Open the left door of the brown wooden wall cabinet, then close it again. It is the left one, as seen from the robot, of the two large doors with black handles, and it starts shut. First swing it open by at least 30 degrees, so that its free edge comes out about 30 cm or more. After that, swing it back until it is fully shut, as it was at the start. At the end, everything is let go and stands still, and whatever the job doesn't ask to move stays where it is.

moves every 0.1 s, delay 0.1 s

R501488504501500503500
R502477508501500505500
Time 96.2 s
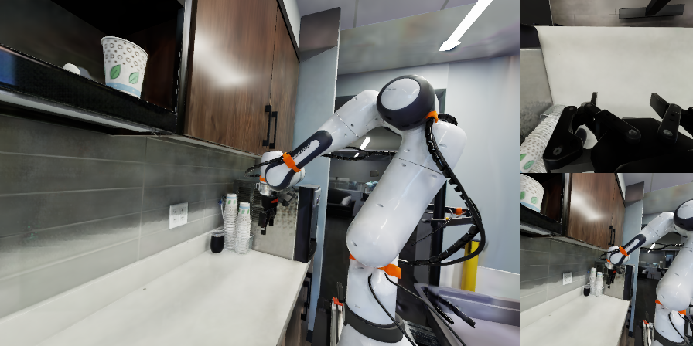C501 R515566457503598518460517410088e592454369

R504454515503499511500
R507434521504498515500
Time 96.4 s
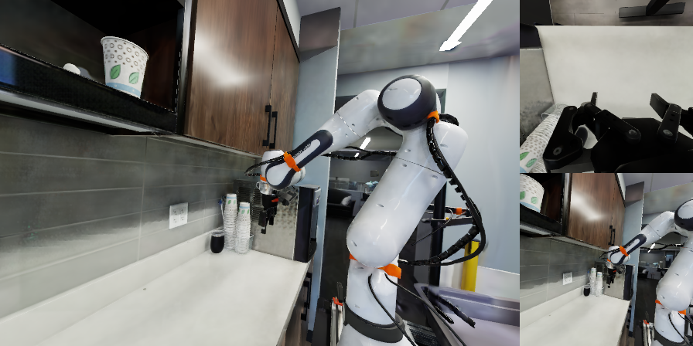C501 R515564458501598518460517410088e593454368

R510420523504498518500
R513415522504497519500
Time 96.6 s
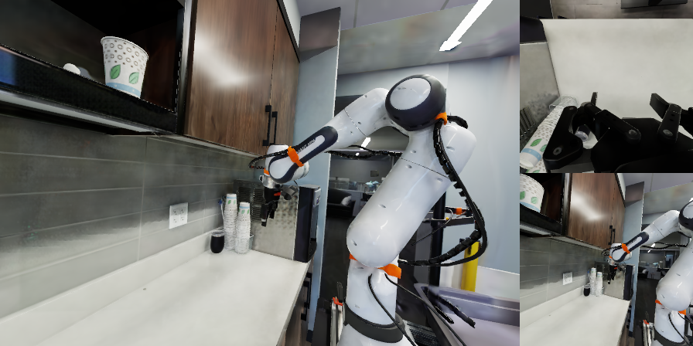C501 R515555462494598521459517411088e598455366

R514415520503497518500
R513416519503497518500
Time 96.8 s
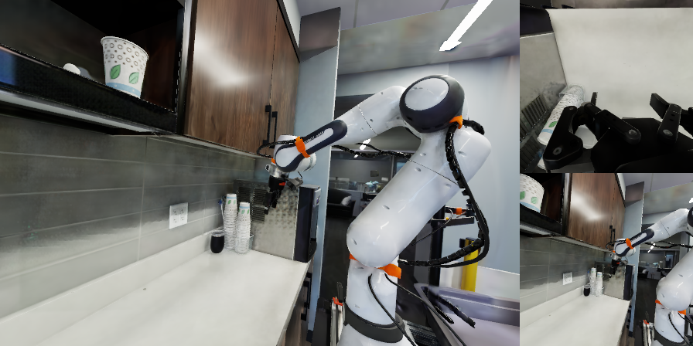C501 R517543466484596524457516411088e604457362

R512418519503496518500
R510419519503496518500
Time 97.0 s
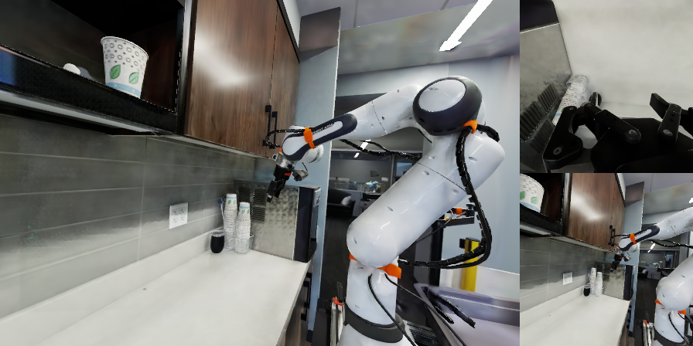C501 R519531470475593527456514411088e609460360

R509420519502496518500
R507420519502495517500
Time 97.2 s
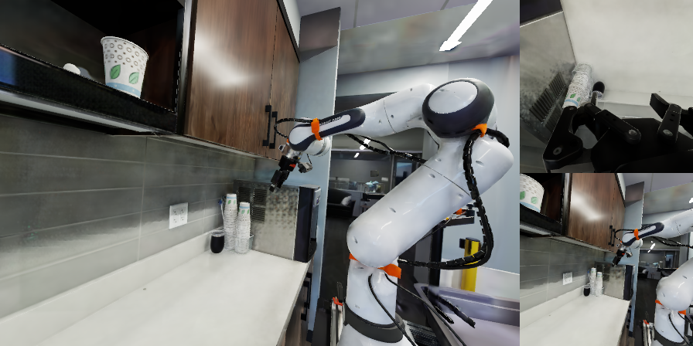C501 R521519474466589529456512411088e614462358

R506420520502495517500
R505419521503495517500
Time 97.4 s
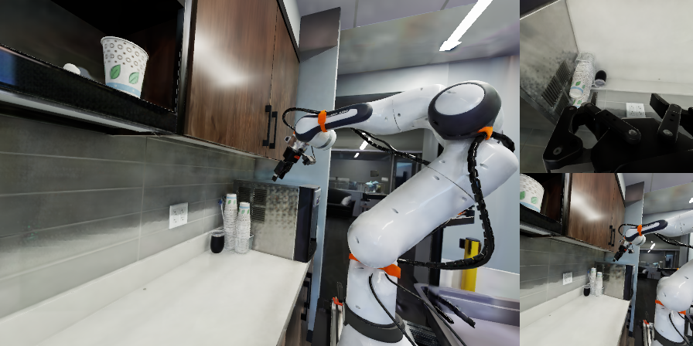C501 R522507477458585531455510411088e617463358

R505419523503495517500
R504420524503495517500
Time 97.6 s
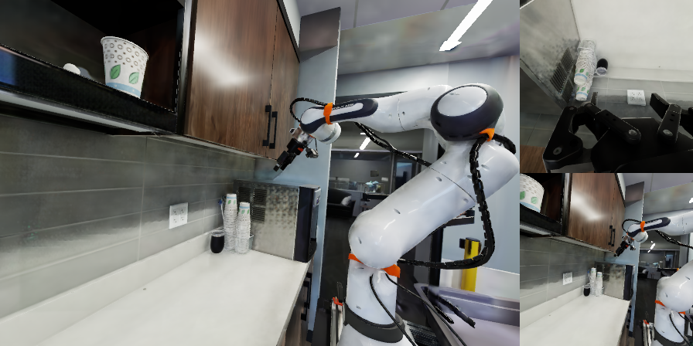C501 R523496481450580533455509411088e619464360

R503420525503495517500
R501420525503495517500
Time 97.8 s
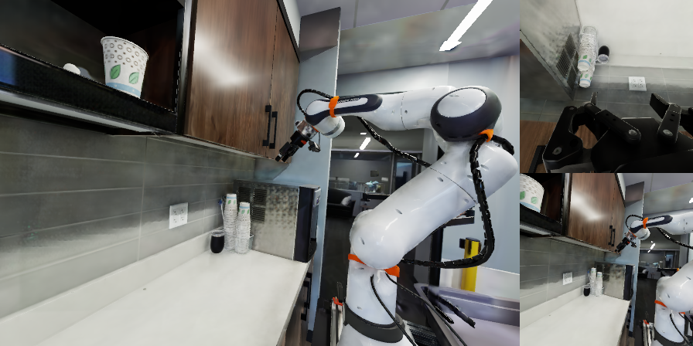C501 R524484485442574534455507411088e621465362

R498420527503495517500
R495420529503495516500
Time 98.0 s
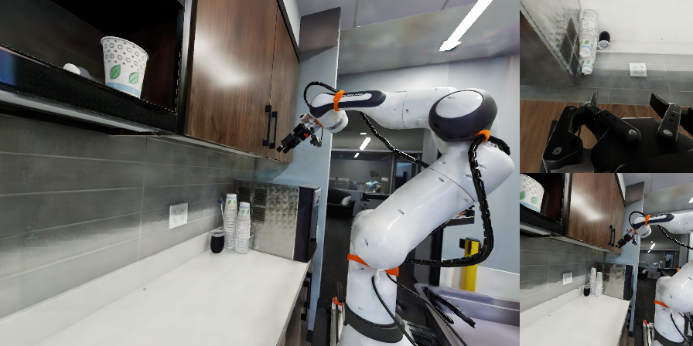C501 R524472488435567535456504410088e622465365

R491428530503496514500
R488436530503496512500
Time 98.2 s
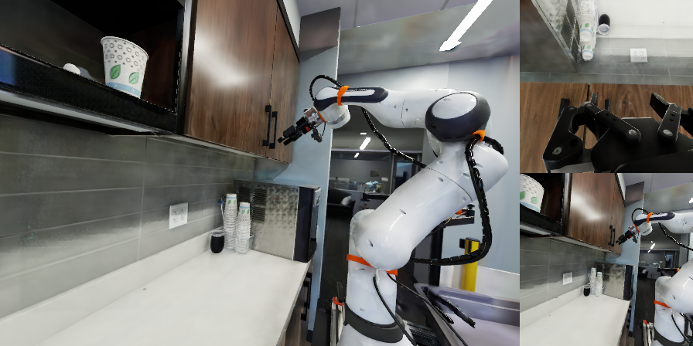C501 R524461492428560536456502410088e622465369

R485451526503497509500
R485462522503497507500
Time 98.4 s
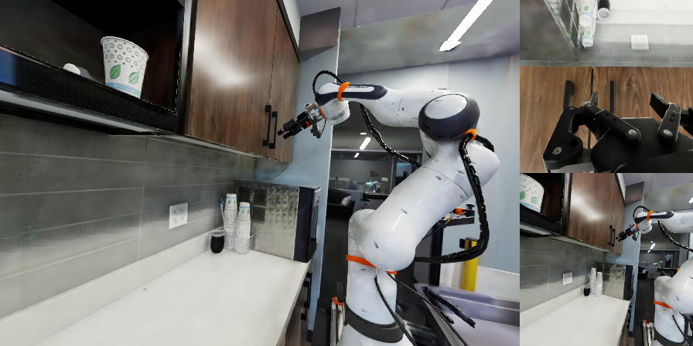C501 R523452496424554536457500410088e621464373

R489475516502498504500
R493484512502499502500
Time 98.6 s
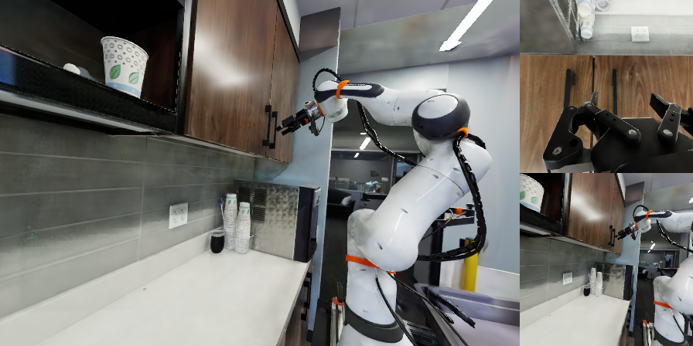C501 R521448498422551535458499409088e620464376

R497489509
R499492506
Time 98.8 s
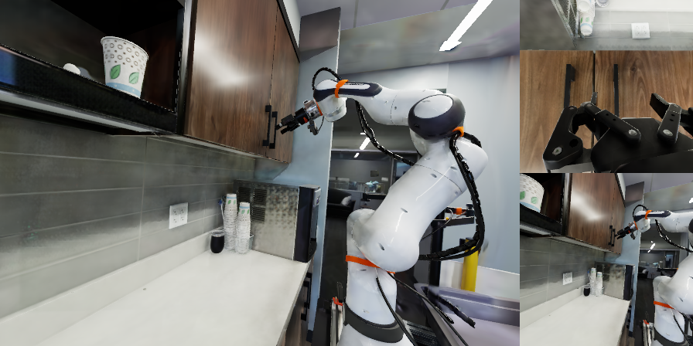C501 R520446499421551535458498409088e619463378

R499493505
R499494505
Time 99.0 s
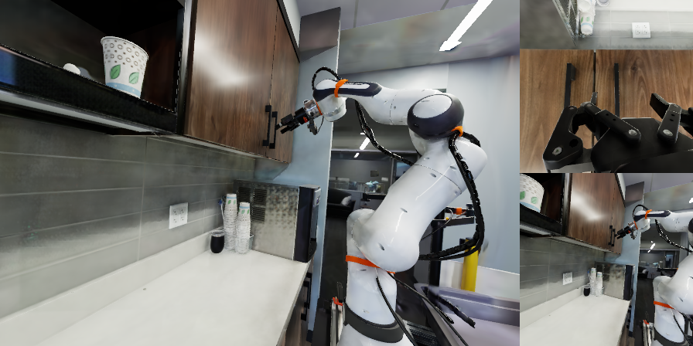C501 R520446499421551535458499409088e618463378

R499495505
R499497503
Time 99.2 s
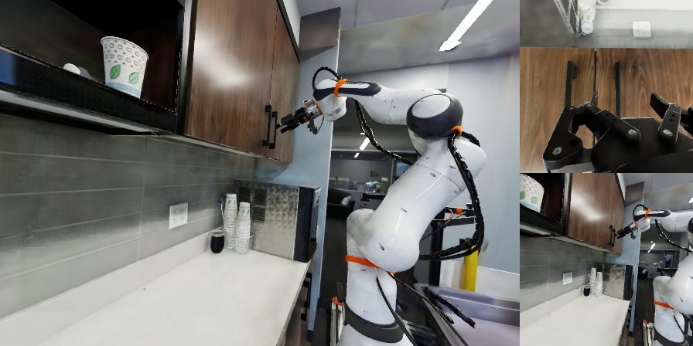C501 R520445500421550535459499409088e618463378

R499499502
hold
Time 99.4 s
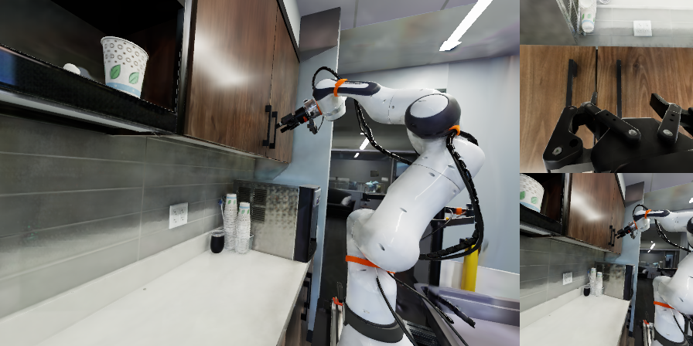C501 R520444501421550536459500409088e617462378

hold
hold
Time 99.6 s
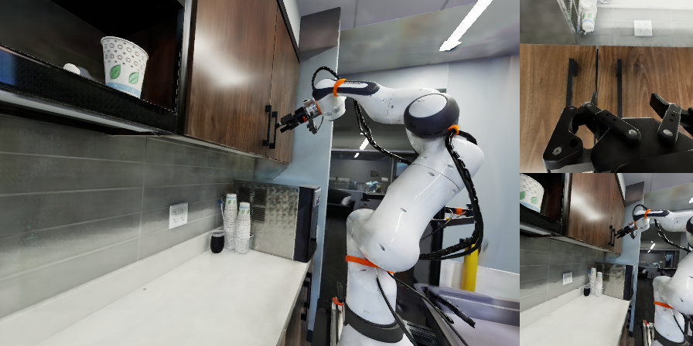C501 R519444501421550536459500409088e617462379

R501501498
R501501498
R493500501500499500487
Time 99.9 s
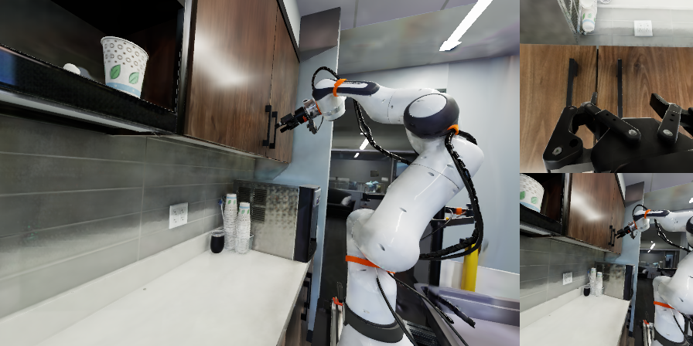C501 R519444501421550536459500409088e617462379

R485499504500499500487
R476498509500499500476
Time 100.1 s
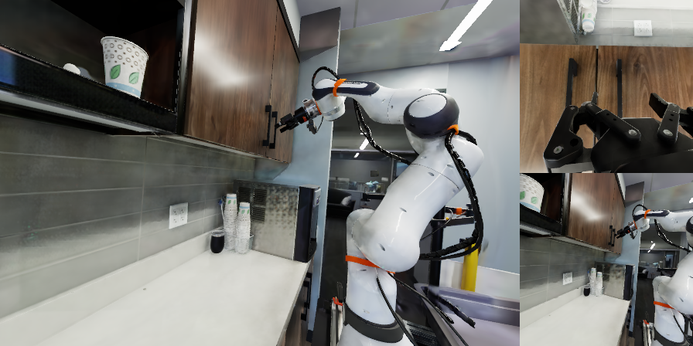C501 R519444501421550535459500409081e616462379

R470497514500500499486
R471496516500501499474
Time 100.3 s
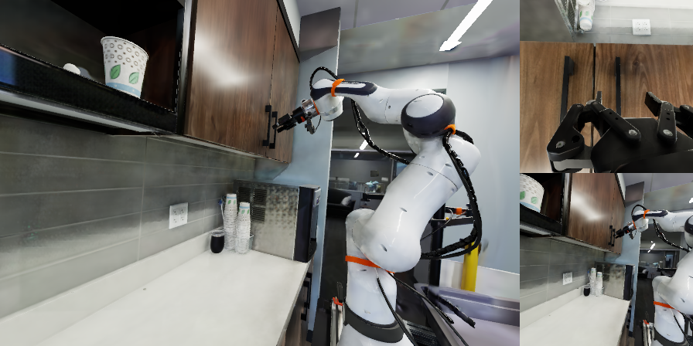C501 R516444501420550534461499408070e615462381

R473495516501501499483
R481495514501502500478
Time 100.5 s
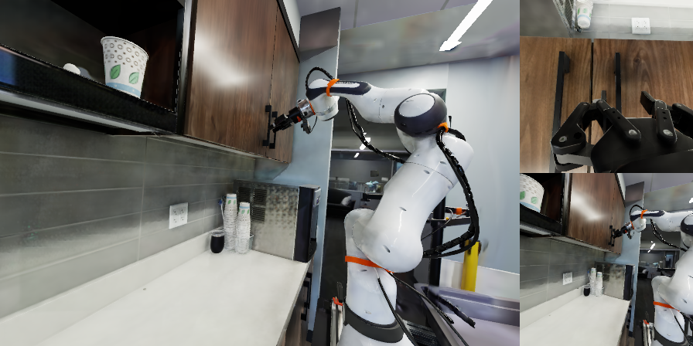C501 R511444503420550533461499408058e612460383

R487495512501502500485
R494496510501502501460
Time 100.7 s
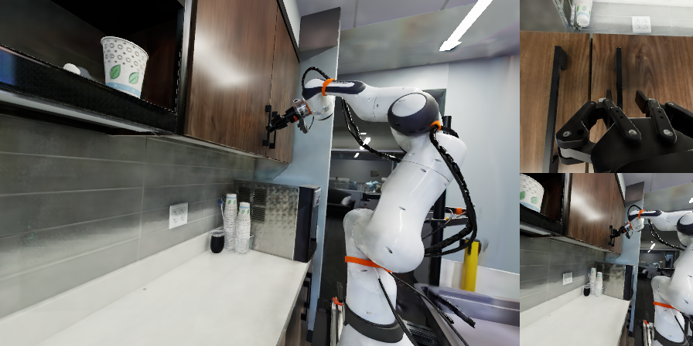C501 R508444504420551533461499408042e609460385

R498497508501502501461
R500498506501502501464
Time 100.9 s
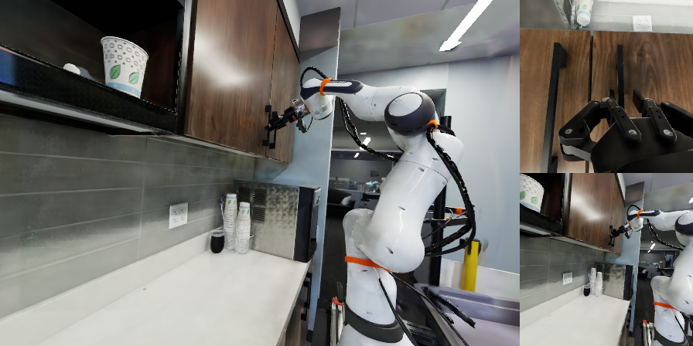C501 R507443505421551533461499408032e608459385

R500498505501502501474
R499498503501501501483
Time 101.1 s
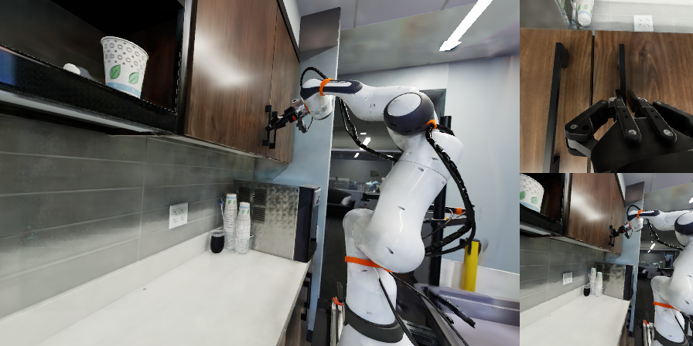C501 R507443506421551534460499408014e608459385

R497498501501501501490
R497498501501501501490
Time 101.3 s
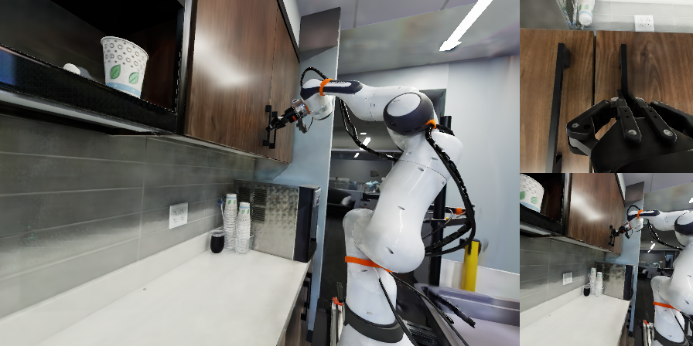C501 R507443506421551534460499408011e607459385

R497498501501501501490
R497498500
R498498500
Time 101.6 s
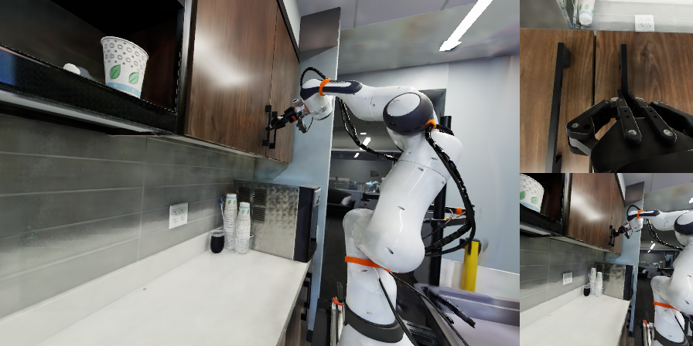C501 R507443506421551534460500408011e607459385

R498498500
R498498500
R504501497501502501490
R510503494501503501490
R523503487501506501490
R537503480500509500490
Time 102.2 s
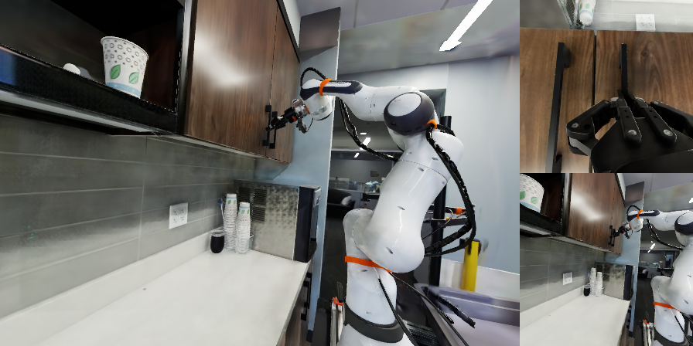C501 R507443506421550535459500409011e608459384

R538503479499509500490
R543503475499510500490
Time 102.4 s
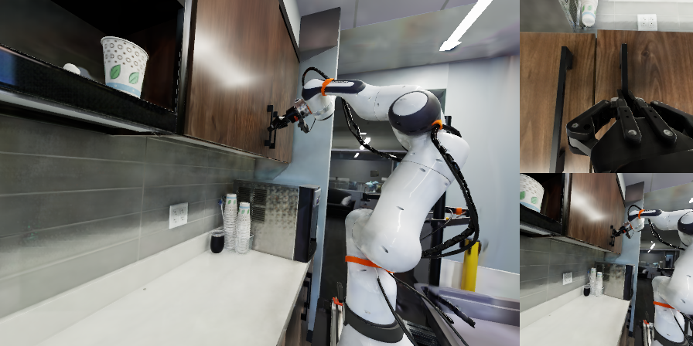C501 R511443504422550538456501410011e610459381

R545503472500510501490
R548503469500512501490
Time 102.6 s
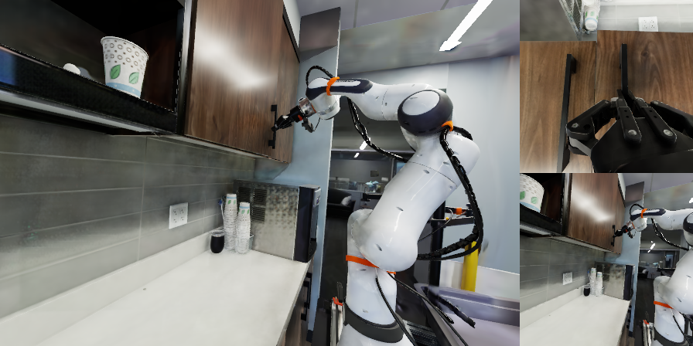C501 R516443502424550541453500412011e613460377

R540503473500510501490
R541503471500510501490
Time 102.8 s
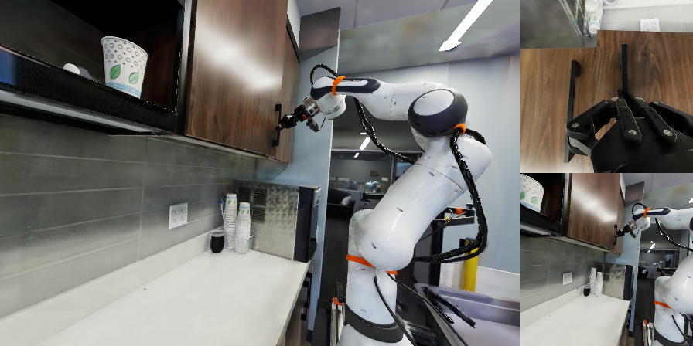C501 R521443498426550545449500414011e616462372

R541503469500511500490
R544503467500512500490
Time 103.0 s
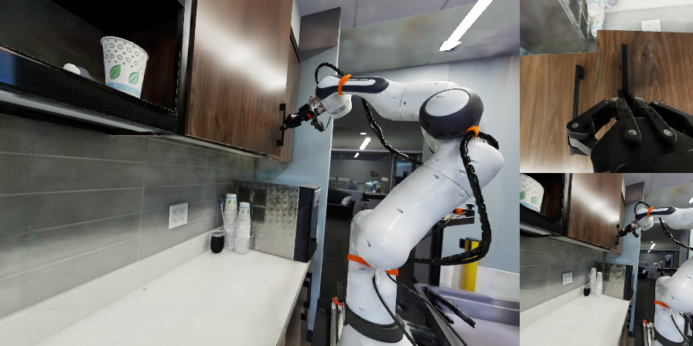C501 R526443495427550547446500416011e619464366

R537503471500510500490
R537503468500511500490
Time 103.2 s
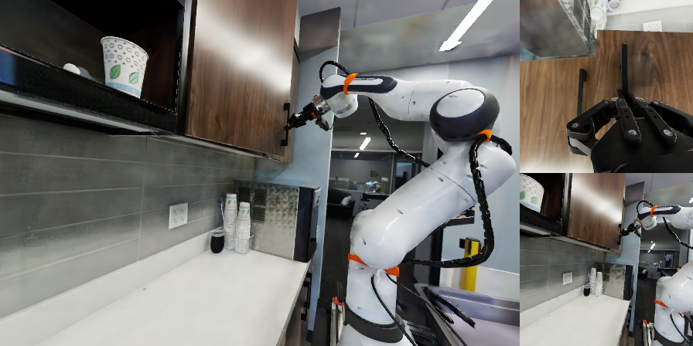C501 R531443491430550551442500419011e621465361

R538503466500511500490
R541503462499512500490
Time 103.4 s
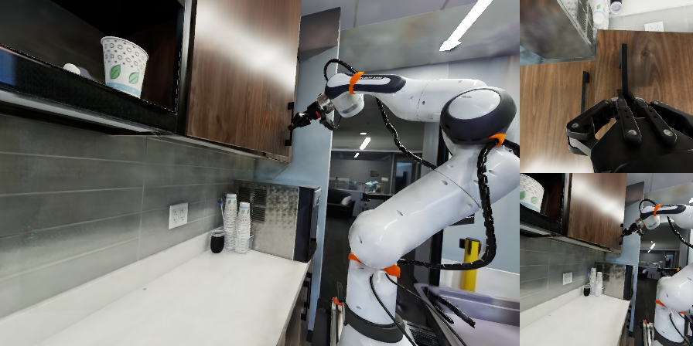C501 R536443488431550553439500421011e623467356

R535503467499511500490
R536503464499511500490
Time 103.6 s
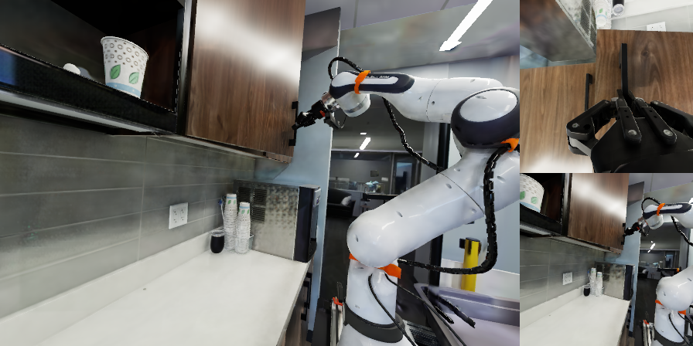C501 R540443484434549557435500424011e624470351

R537503461499511499490
R539503458499512499490
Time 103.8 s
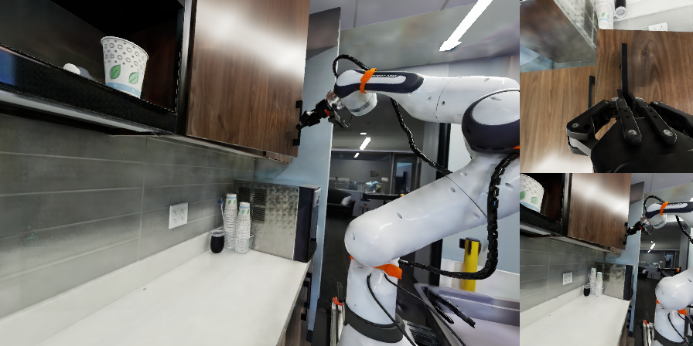C501 R544443480436549559432500427011e624472345

R533503463499511499490
R534503460499511499490
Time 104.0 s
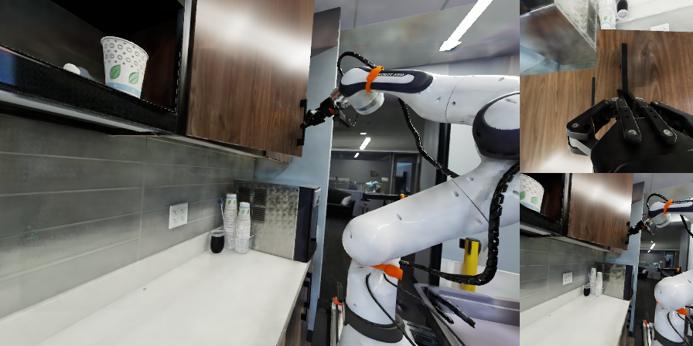C501 R549443476439549562429500430011e625475340

R534503458499512499490
R534503456499512499490
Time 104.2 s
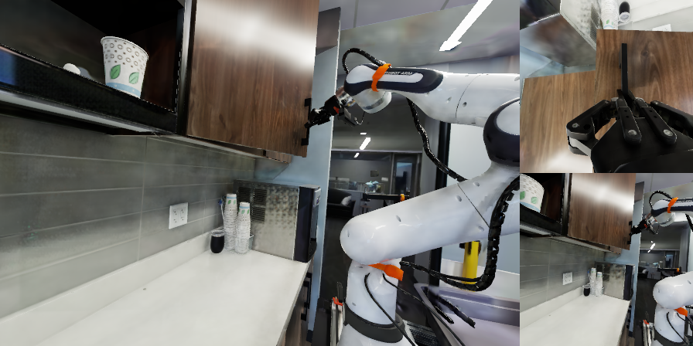C501 R553443471441549564426500433011e625478335

R530503461499511499490
R527503463499510499490
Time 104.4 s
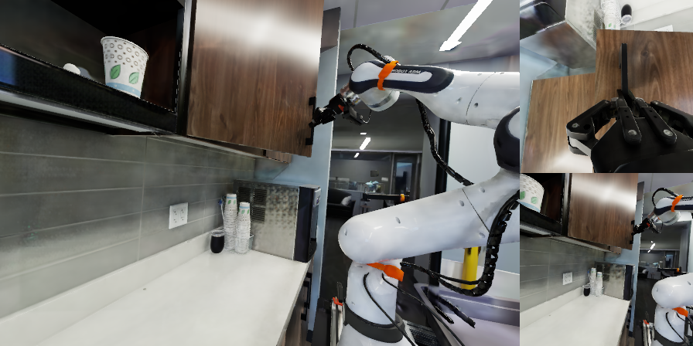C501 R557443466444549567423500436011e624481330

R523503466499509499490
R520503470499509499490
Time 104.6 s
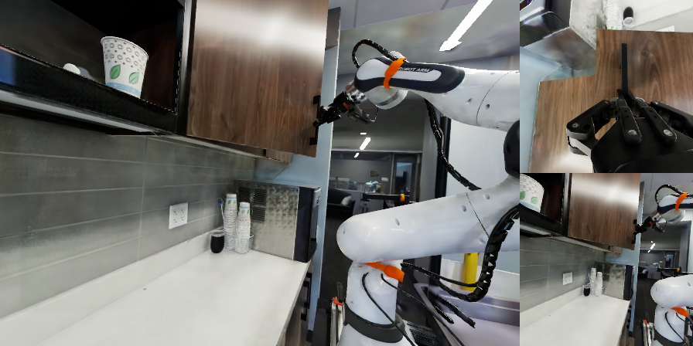C501 R560443462447549569421500439011e623484326

R517503473499508499490
R515503476499507499490
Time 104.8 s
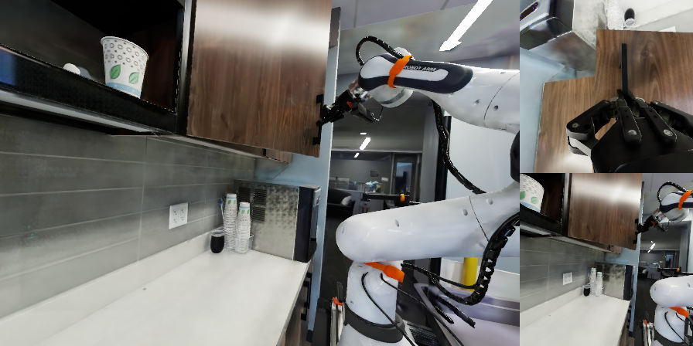C501 R562443459449549570419500441011e623486323

R512503479499507499490
R511503481499506499490
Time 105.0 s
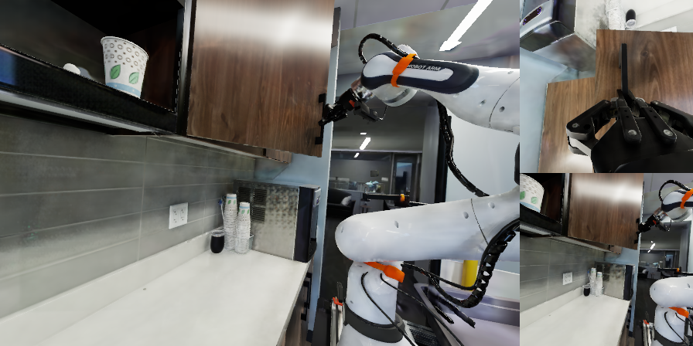C501 R564443456450549571418500442011e622488321

R510503482499506499490
R510502483499506499490
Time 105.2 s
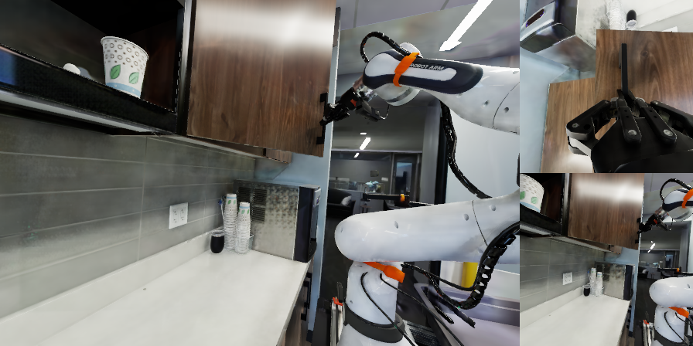C501 R565443455451549572417500444011e622489320

R510503483499506499490
R509503484499505499490
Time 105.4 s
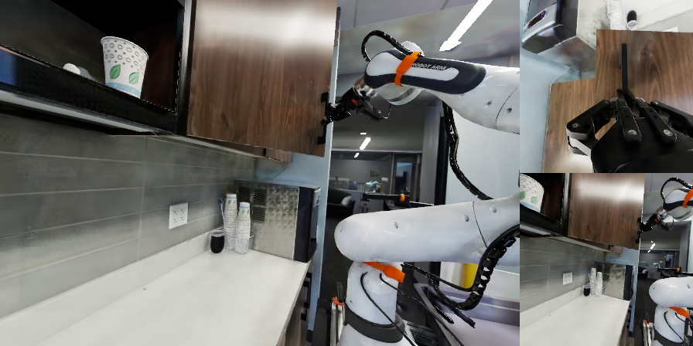C501 R565443454452549572417500444011e621490319

R507502487499505499490
R506502489499504499490
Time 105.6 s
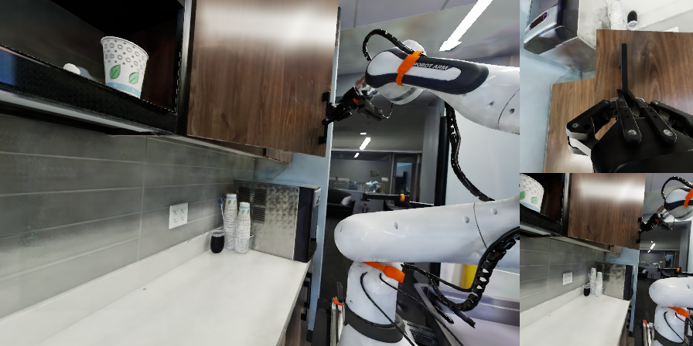C501 R566443453452549573416500445011e621490318

R505502490499504499490
R505502491499504499490
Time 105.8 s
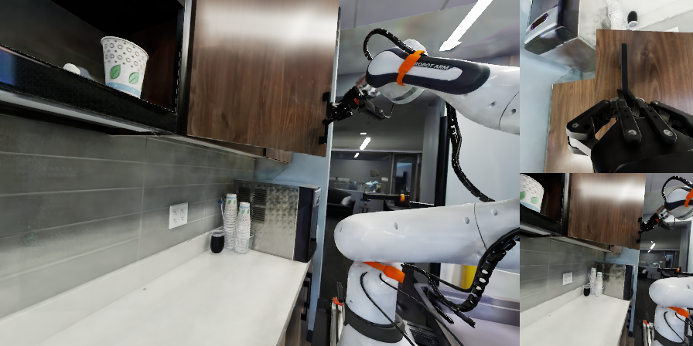C501 R566443452452549573416500445011e621491318

R505502491499504499490
R504502492499503499490
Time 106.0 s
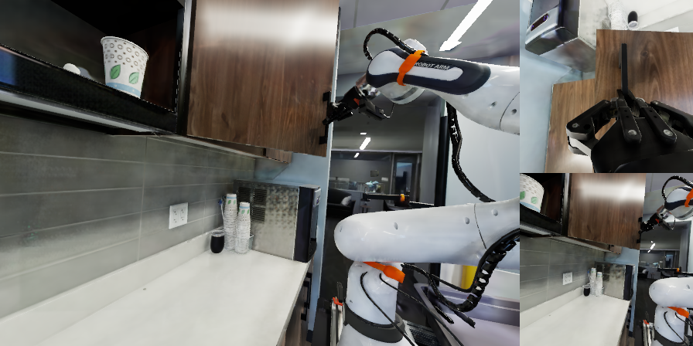C501 R567443452453549573416500446011e621491317

R503502494
R501502498
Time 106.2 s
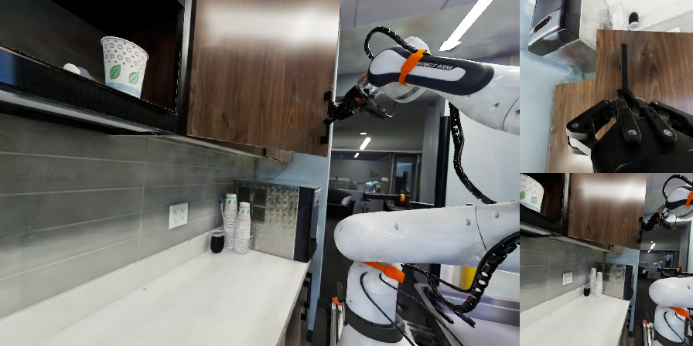C501 R567443450454550574415500447011e621492317

R499502501
R498502502
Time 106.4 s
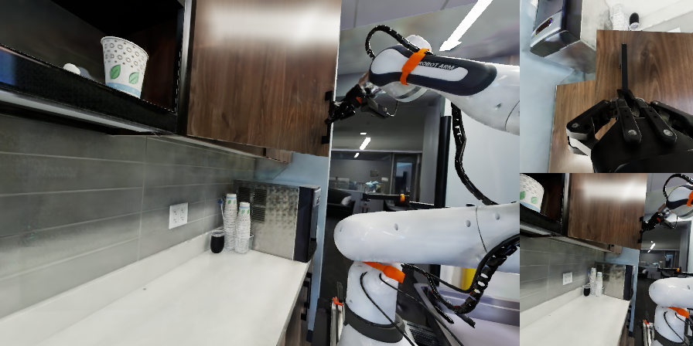C501 R568443449455550574415500448011e621493316

R498502503
R498502503
R493501510500498500490
R489500518500496500490
R481500530500493500490
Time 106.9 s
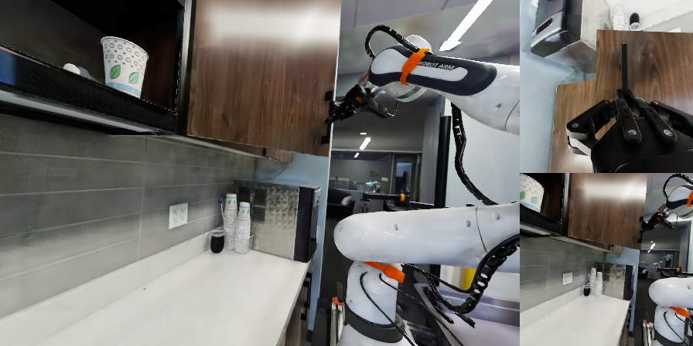C501 R568443450455550574415500448011e621492316

R473500541500489500490
R467500548500487500490
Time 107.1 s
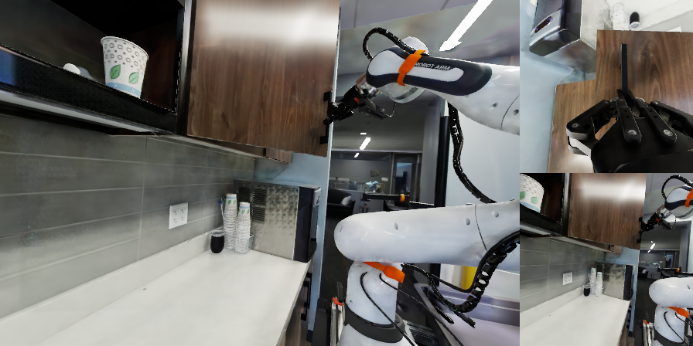C501 R566443452454550574415500447011e621491318

R473500538500489500490
R472500538499488500490
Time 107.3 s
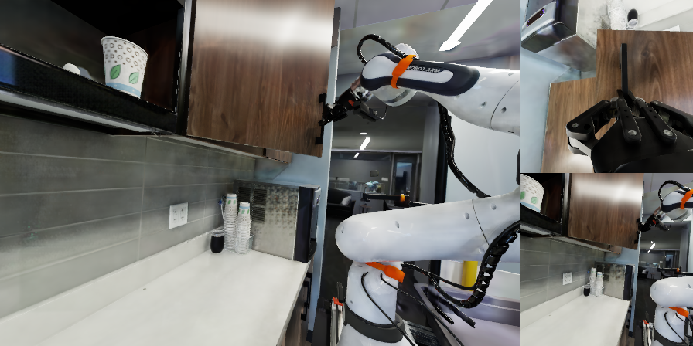C501 R563443458451549572418500443011e623487323

R471500537499488500490
R468500539499487500490
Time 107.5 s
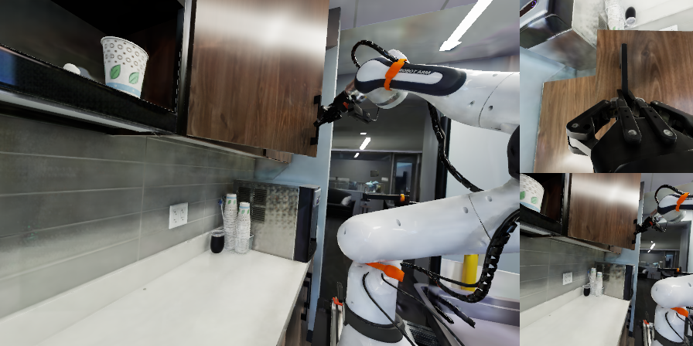C501 R559443463448549569420500440011e625484328

R474500531500489500490
R471500532500489500490
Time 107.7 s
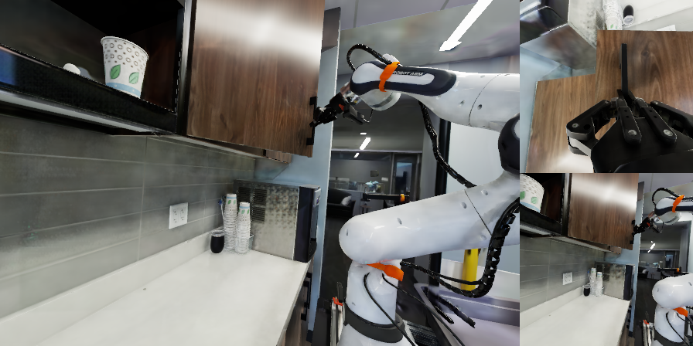C501 R556443468445550567423500437011e626481332

R469501533500488500490
R464501536500487500490
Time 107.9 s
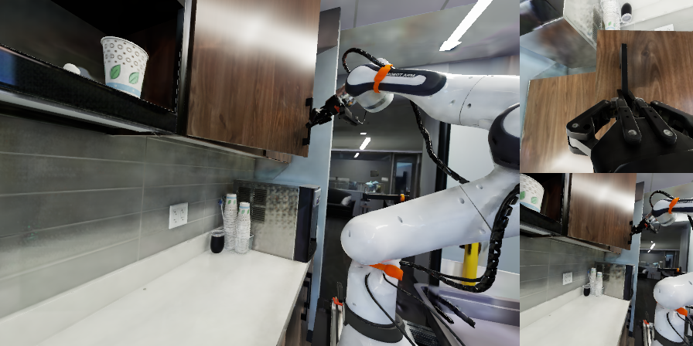C501 R552443472443550565425500434011e626478337

R471501529500489500490
R467501531500488500490
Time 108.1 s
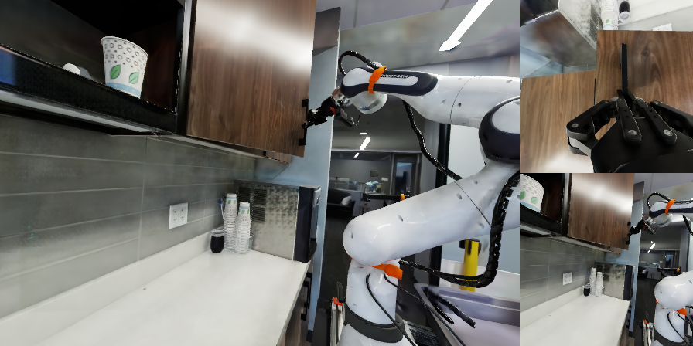C501 R548443476440550563428500431011e626475342

R465501531500488500490
R461501534500487500490
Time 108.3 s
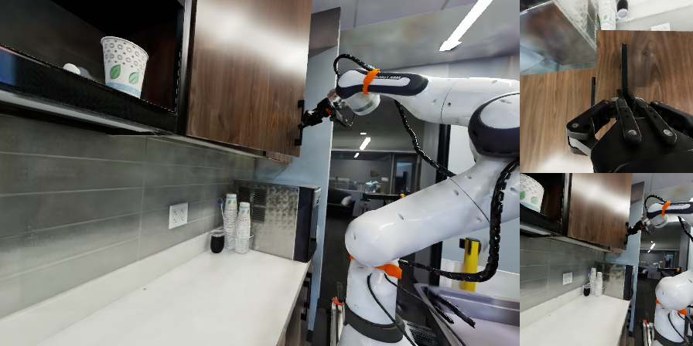C501 R545443480438550560431500428011e626473347

R469501527500489500490
R466501527500488500490
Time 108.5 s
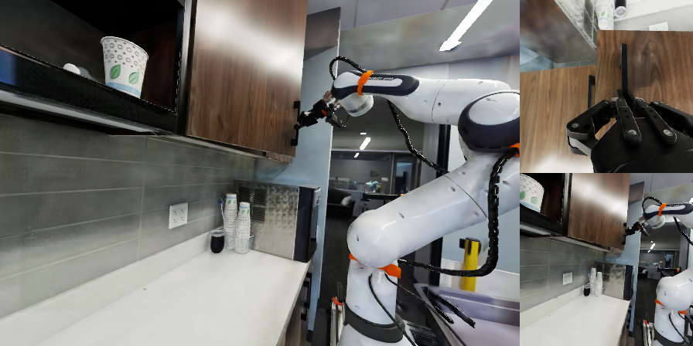C501 R540443484435550557434500425011e625470352

R463501528500488500490
R459501530500487500490
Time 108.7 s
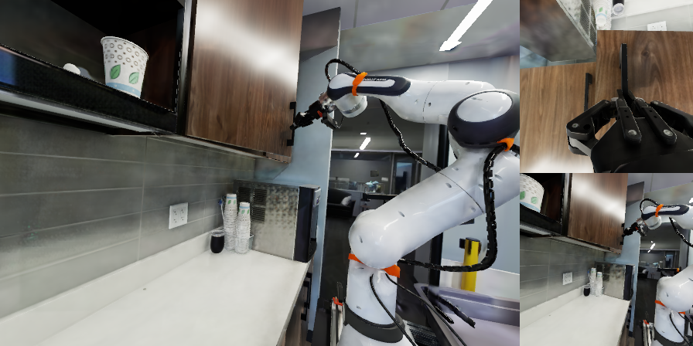C501 R536443488433550555437500422011e624468357

R467501524500489500490
R464501524500489500490
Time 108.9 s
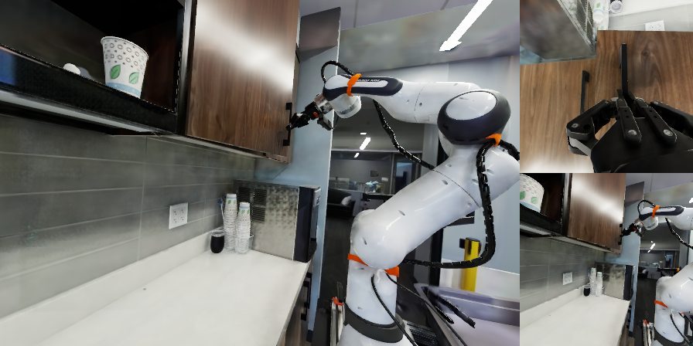C501 R531443491430550552440500420011e623466362

R461501525500488500490
R464501522500489500490
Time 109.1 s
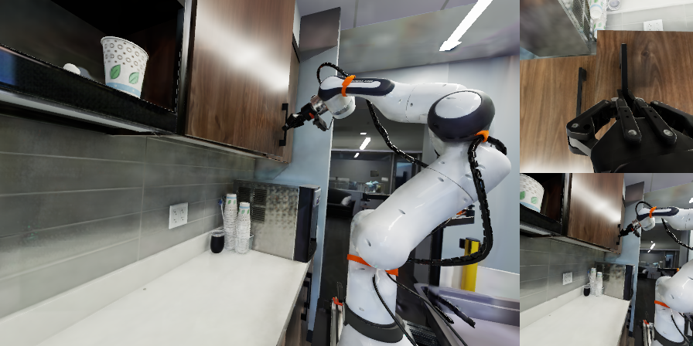C501 R527443495429550549444500417011e621465367

R461501523500488500490
R459501523500488500490
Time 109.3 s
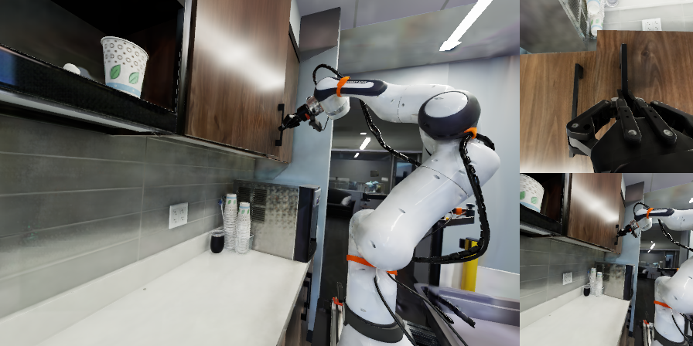C501 R522443498427550546447500415011e619463372

R462501520500489500490
R466501518500490500490
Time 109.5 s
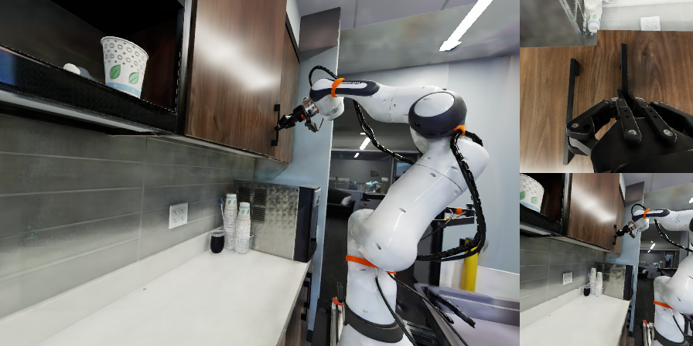C501 R517443501424550543451500413011e616462377

R473501513499491500490
R479501510499492499490
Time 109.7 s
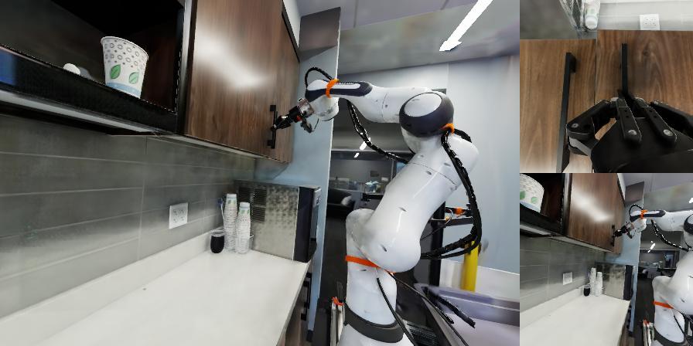C501 R512443504423549541454500411011e613461381

R485501506499493499490
R489501504499494499490
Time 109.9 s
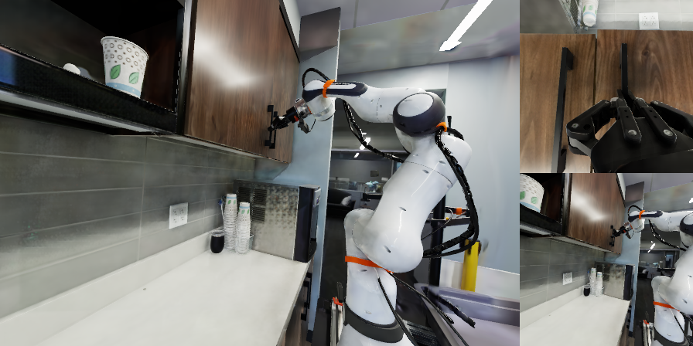C501 R509443505422549539456500410011e611460383

R491501503499495499490
R492501503499496500490
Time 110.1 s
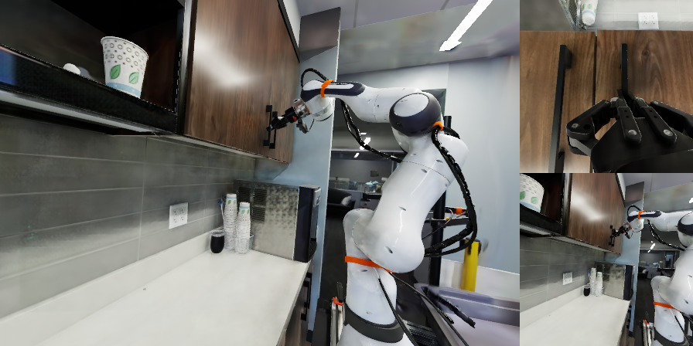C501 R508443506422549538457500410011e610460384

R492501503500496500490
R491501503500496500490
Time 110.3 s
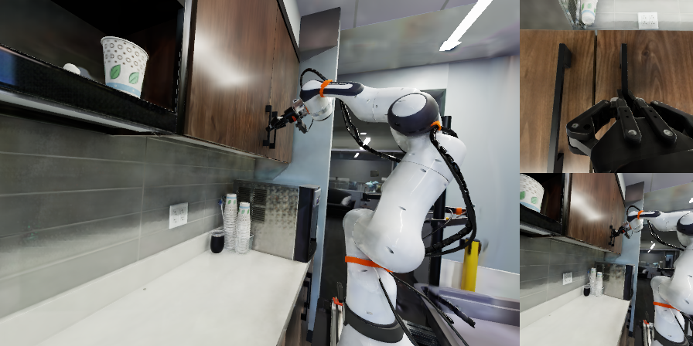C501 R507443506422550538457500410011e609460385

R490501504500496500490
R487501505500496500490
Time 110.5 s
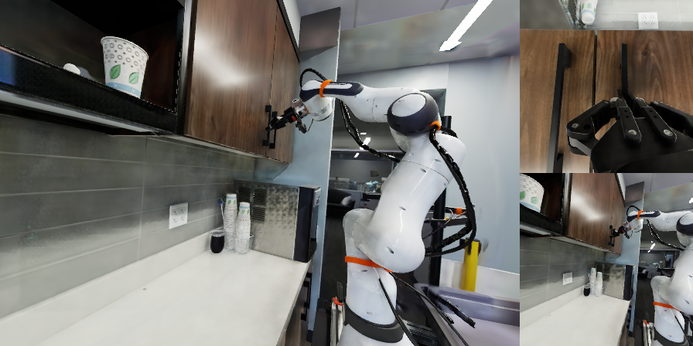C501 R507443506422550537457500410011e609460385

R485501506500497500490
R482501507500497500490
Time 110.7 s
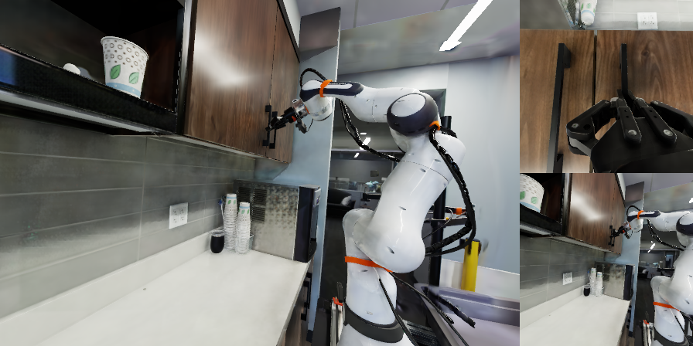C501 R507443506422550537457500410011e609460385

R485501506500497500520
R488501505500497500520
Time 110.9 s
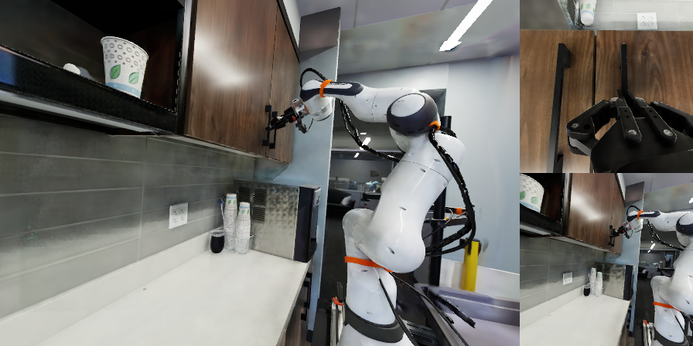C501 R507443506421550536458499409011e609460386

R496501501501497500540
R510500500501498500533
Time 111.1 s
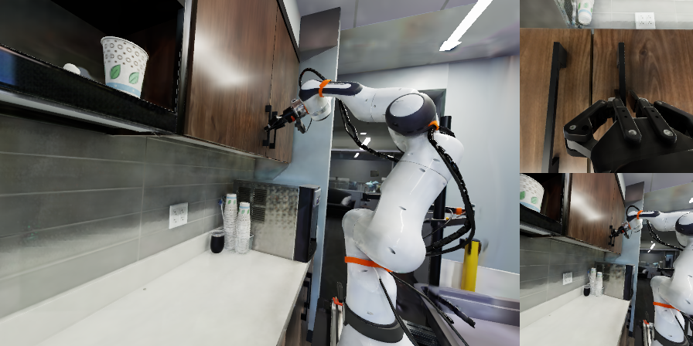C501 R505444505421550535459499409024e608459386

R527492497501499500540
R537487493501499500532
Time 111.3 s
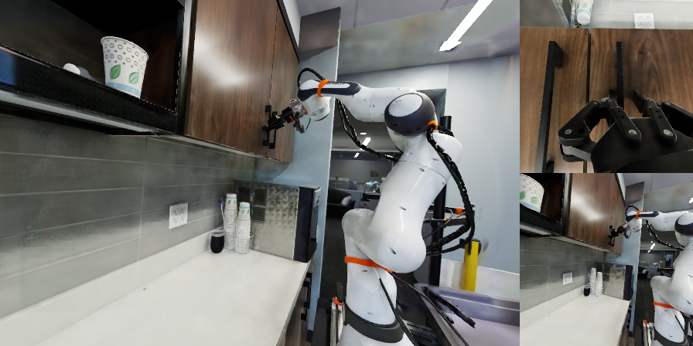C501 R504444505421551535459499409043e608459386

R537486491501499500523
R544481487501499500531
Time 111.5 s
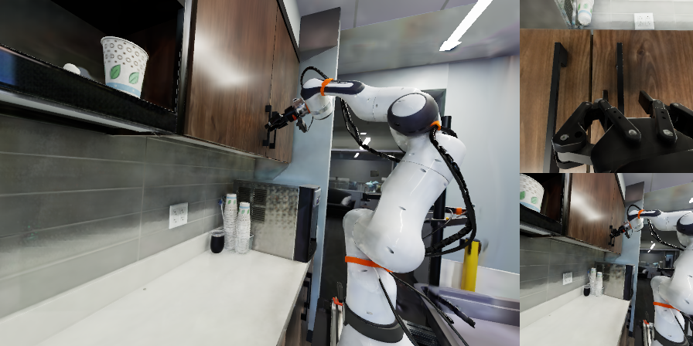C501 R508442504421550535459499409061e610460384

R550477485501499499522
R541482489501499499515
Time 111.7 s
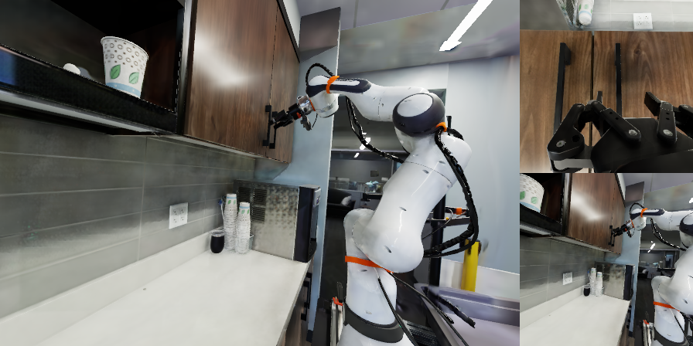C501 R513439502420549535459499409078e612461383

R529489494501499499505
R516498499
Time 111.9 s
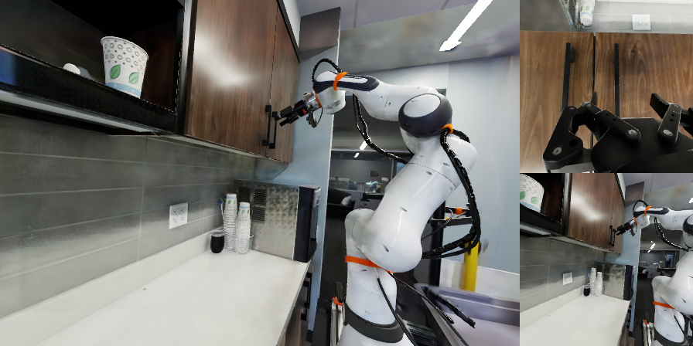C501 R519435499420549535459499409088e615462381

R509503502
R507504503
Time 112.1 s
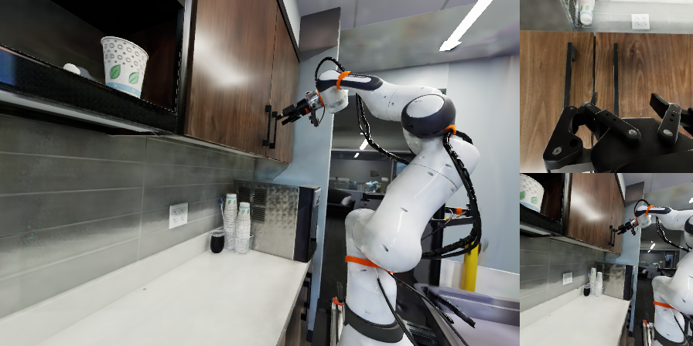C501 R520434499420548535460499408088e616462381

R507504503
R507503504
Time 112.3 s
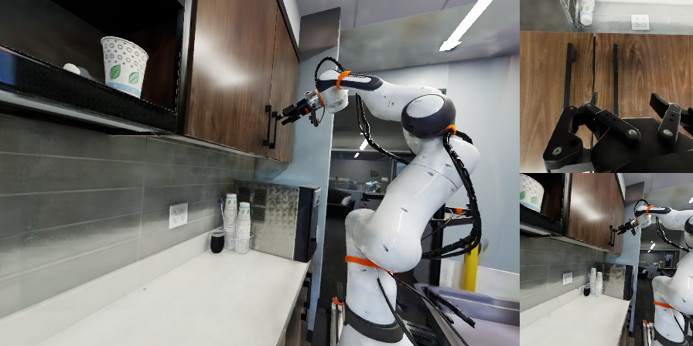C501 R520434499420549535460499408088e616462381

R506502504
R505501503
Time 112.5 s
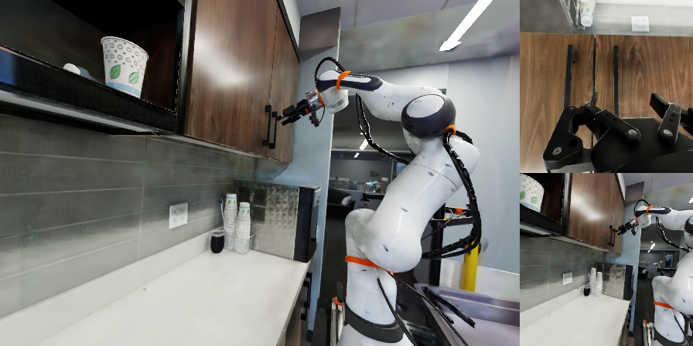C501 R521435499420549535460499408088e616462381

R503500502
R502500501
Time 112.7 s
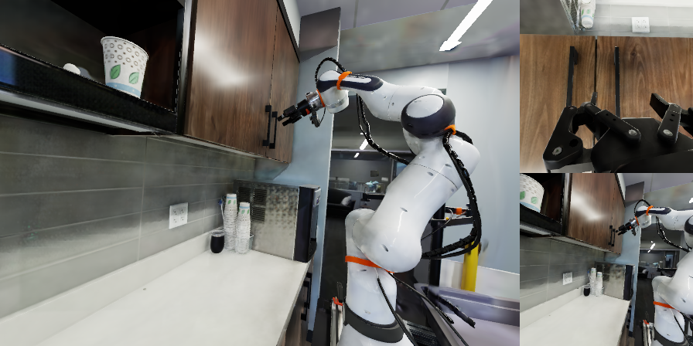C501 R522435499420550535460499409088e616462381

hold
hold
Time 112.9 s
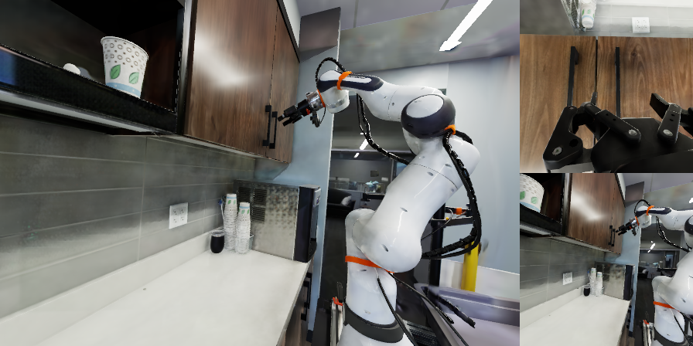C501 R522435499421550535460500409088e616462381

hold
hold
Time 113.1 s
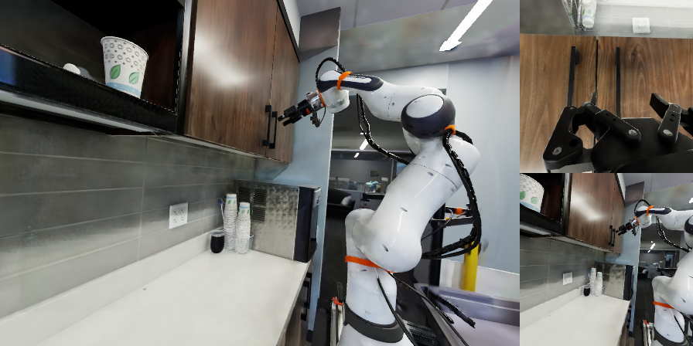C501 R522435499421550535460500408088e616462381

hold
hold
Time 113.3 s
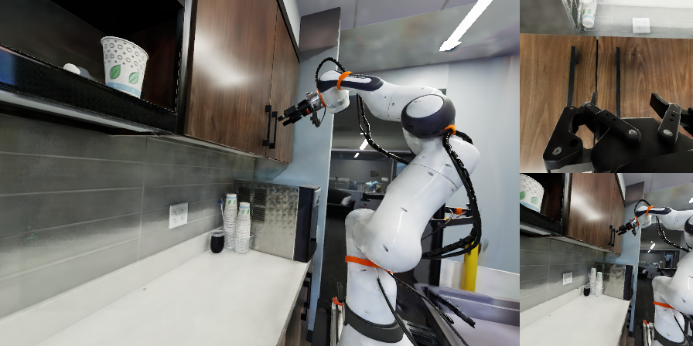C501 R522435499421550535460500408088e616462381

hold
hold
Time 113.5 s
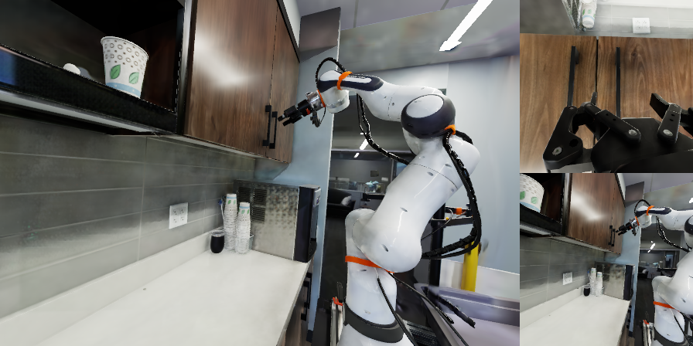C501 R522435499421550535460500408088e616462381

hold
hold
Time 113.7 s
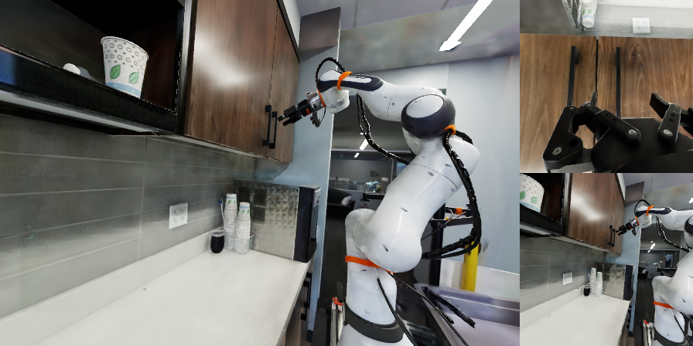C501 R522435499421550535460500408088e616462381

hold
hold
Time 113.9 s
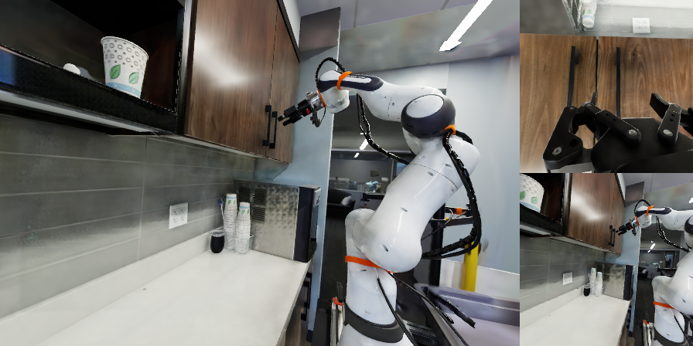C501 R522435499421550535460500408088e616462381

hold
hold
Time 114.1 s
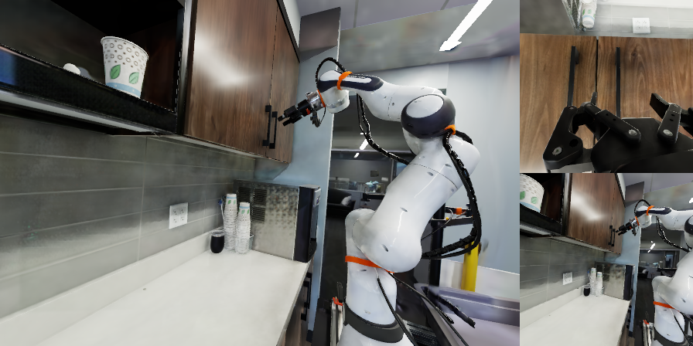C501 R522435499421550535460500408088e616462381

hold
hold
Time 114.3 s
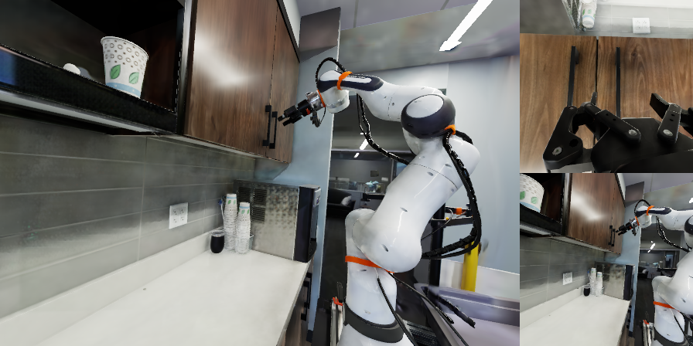C501 R522435499421550535460500408088e616462381

done
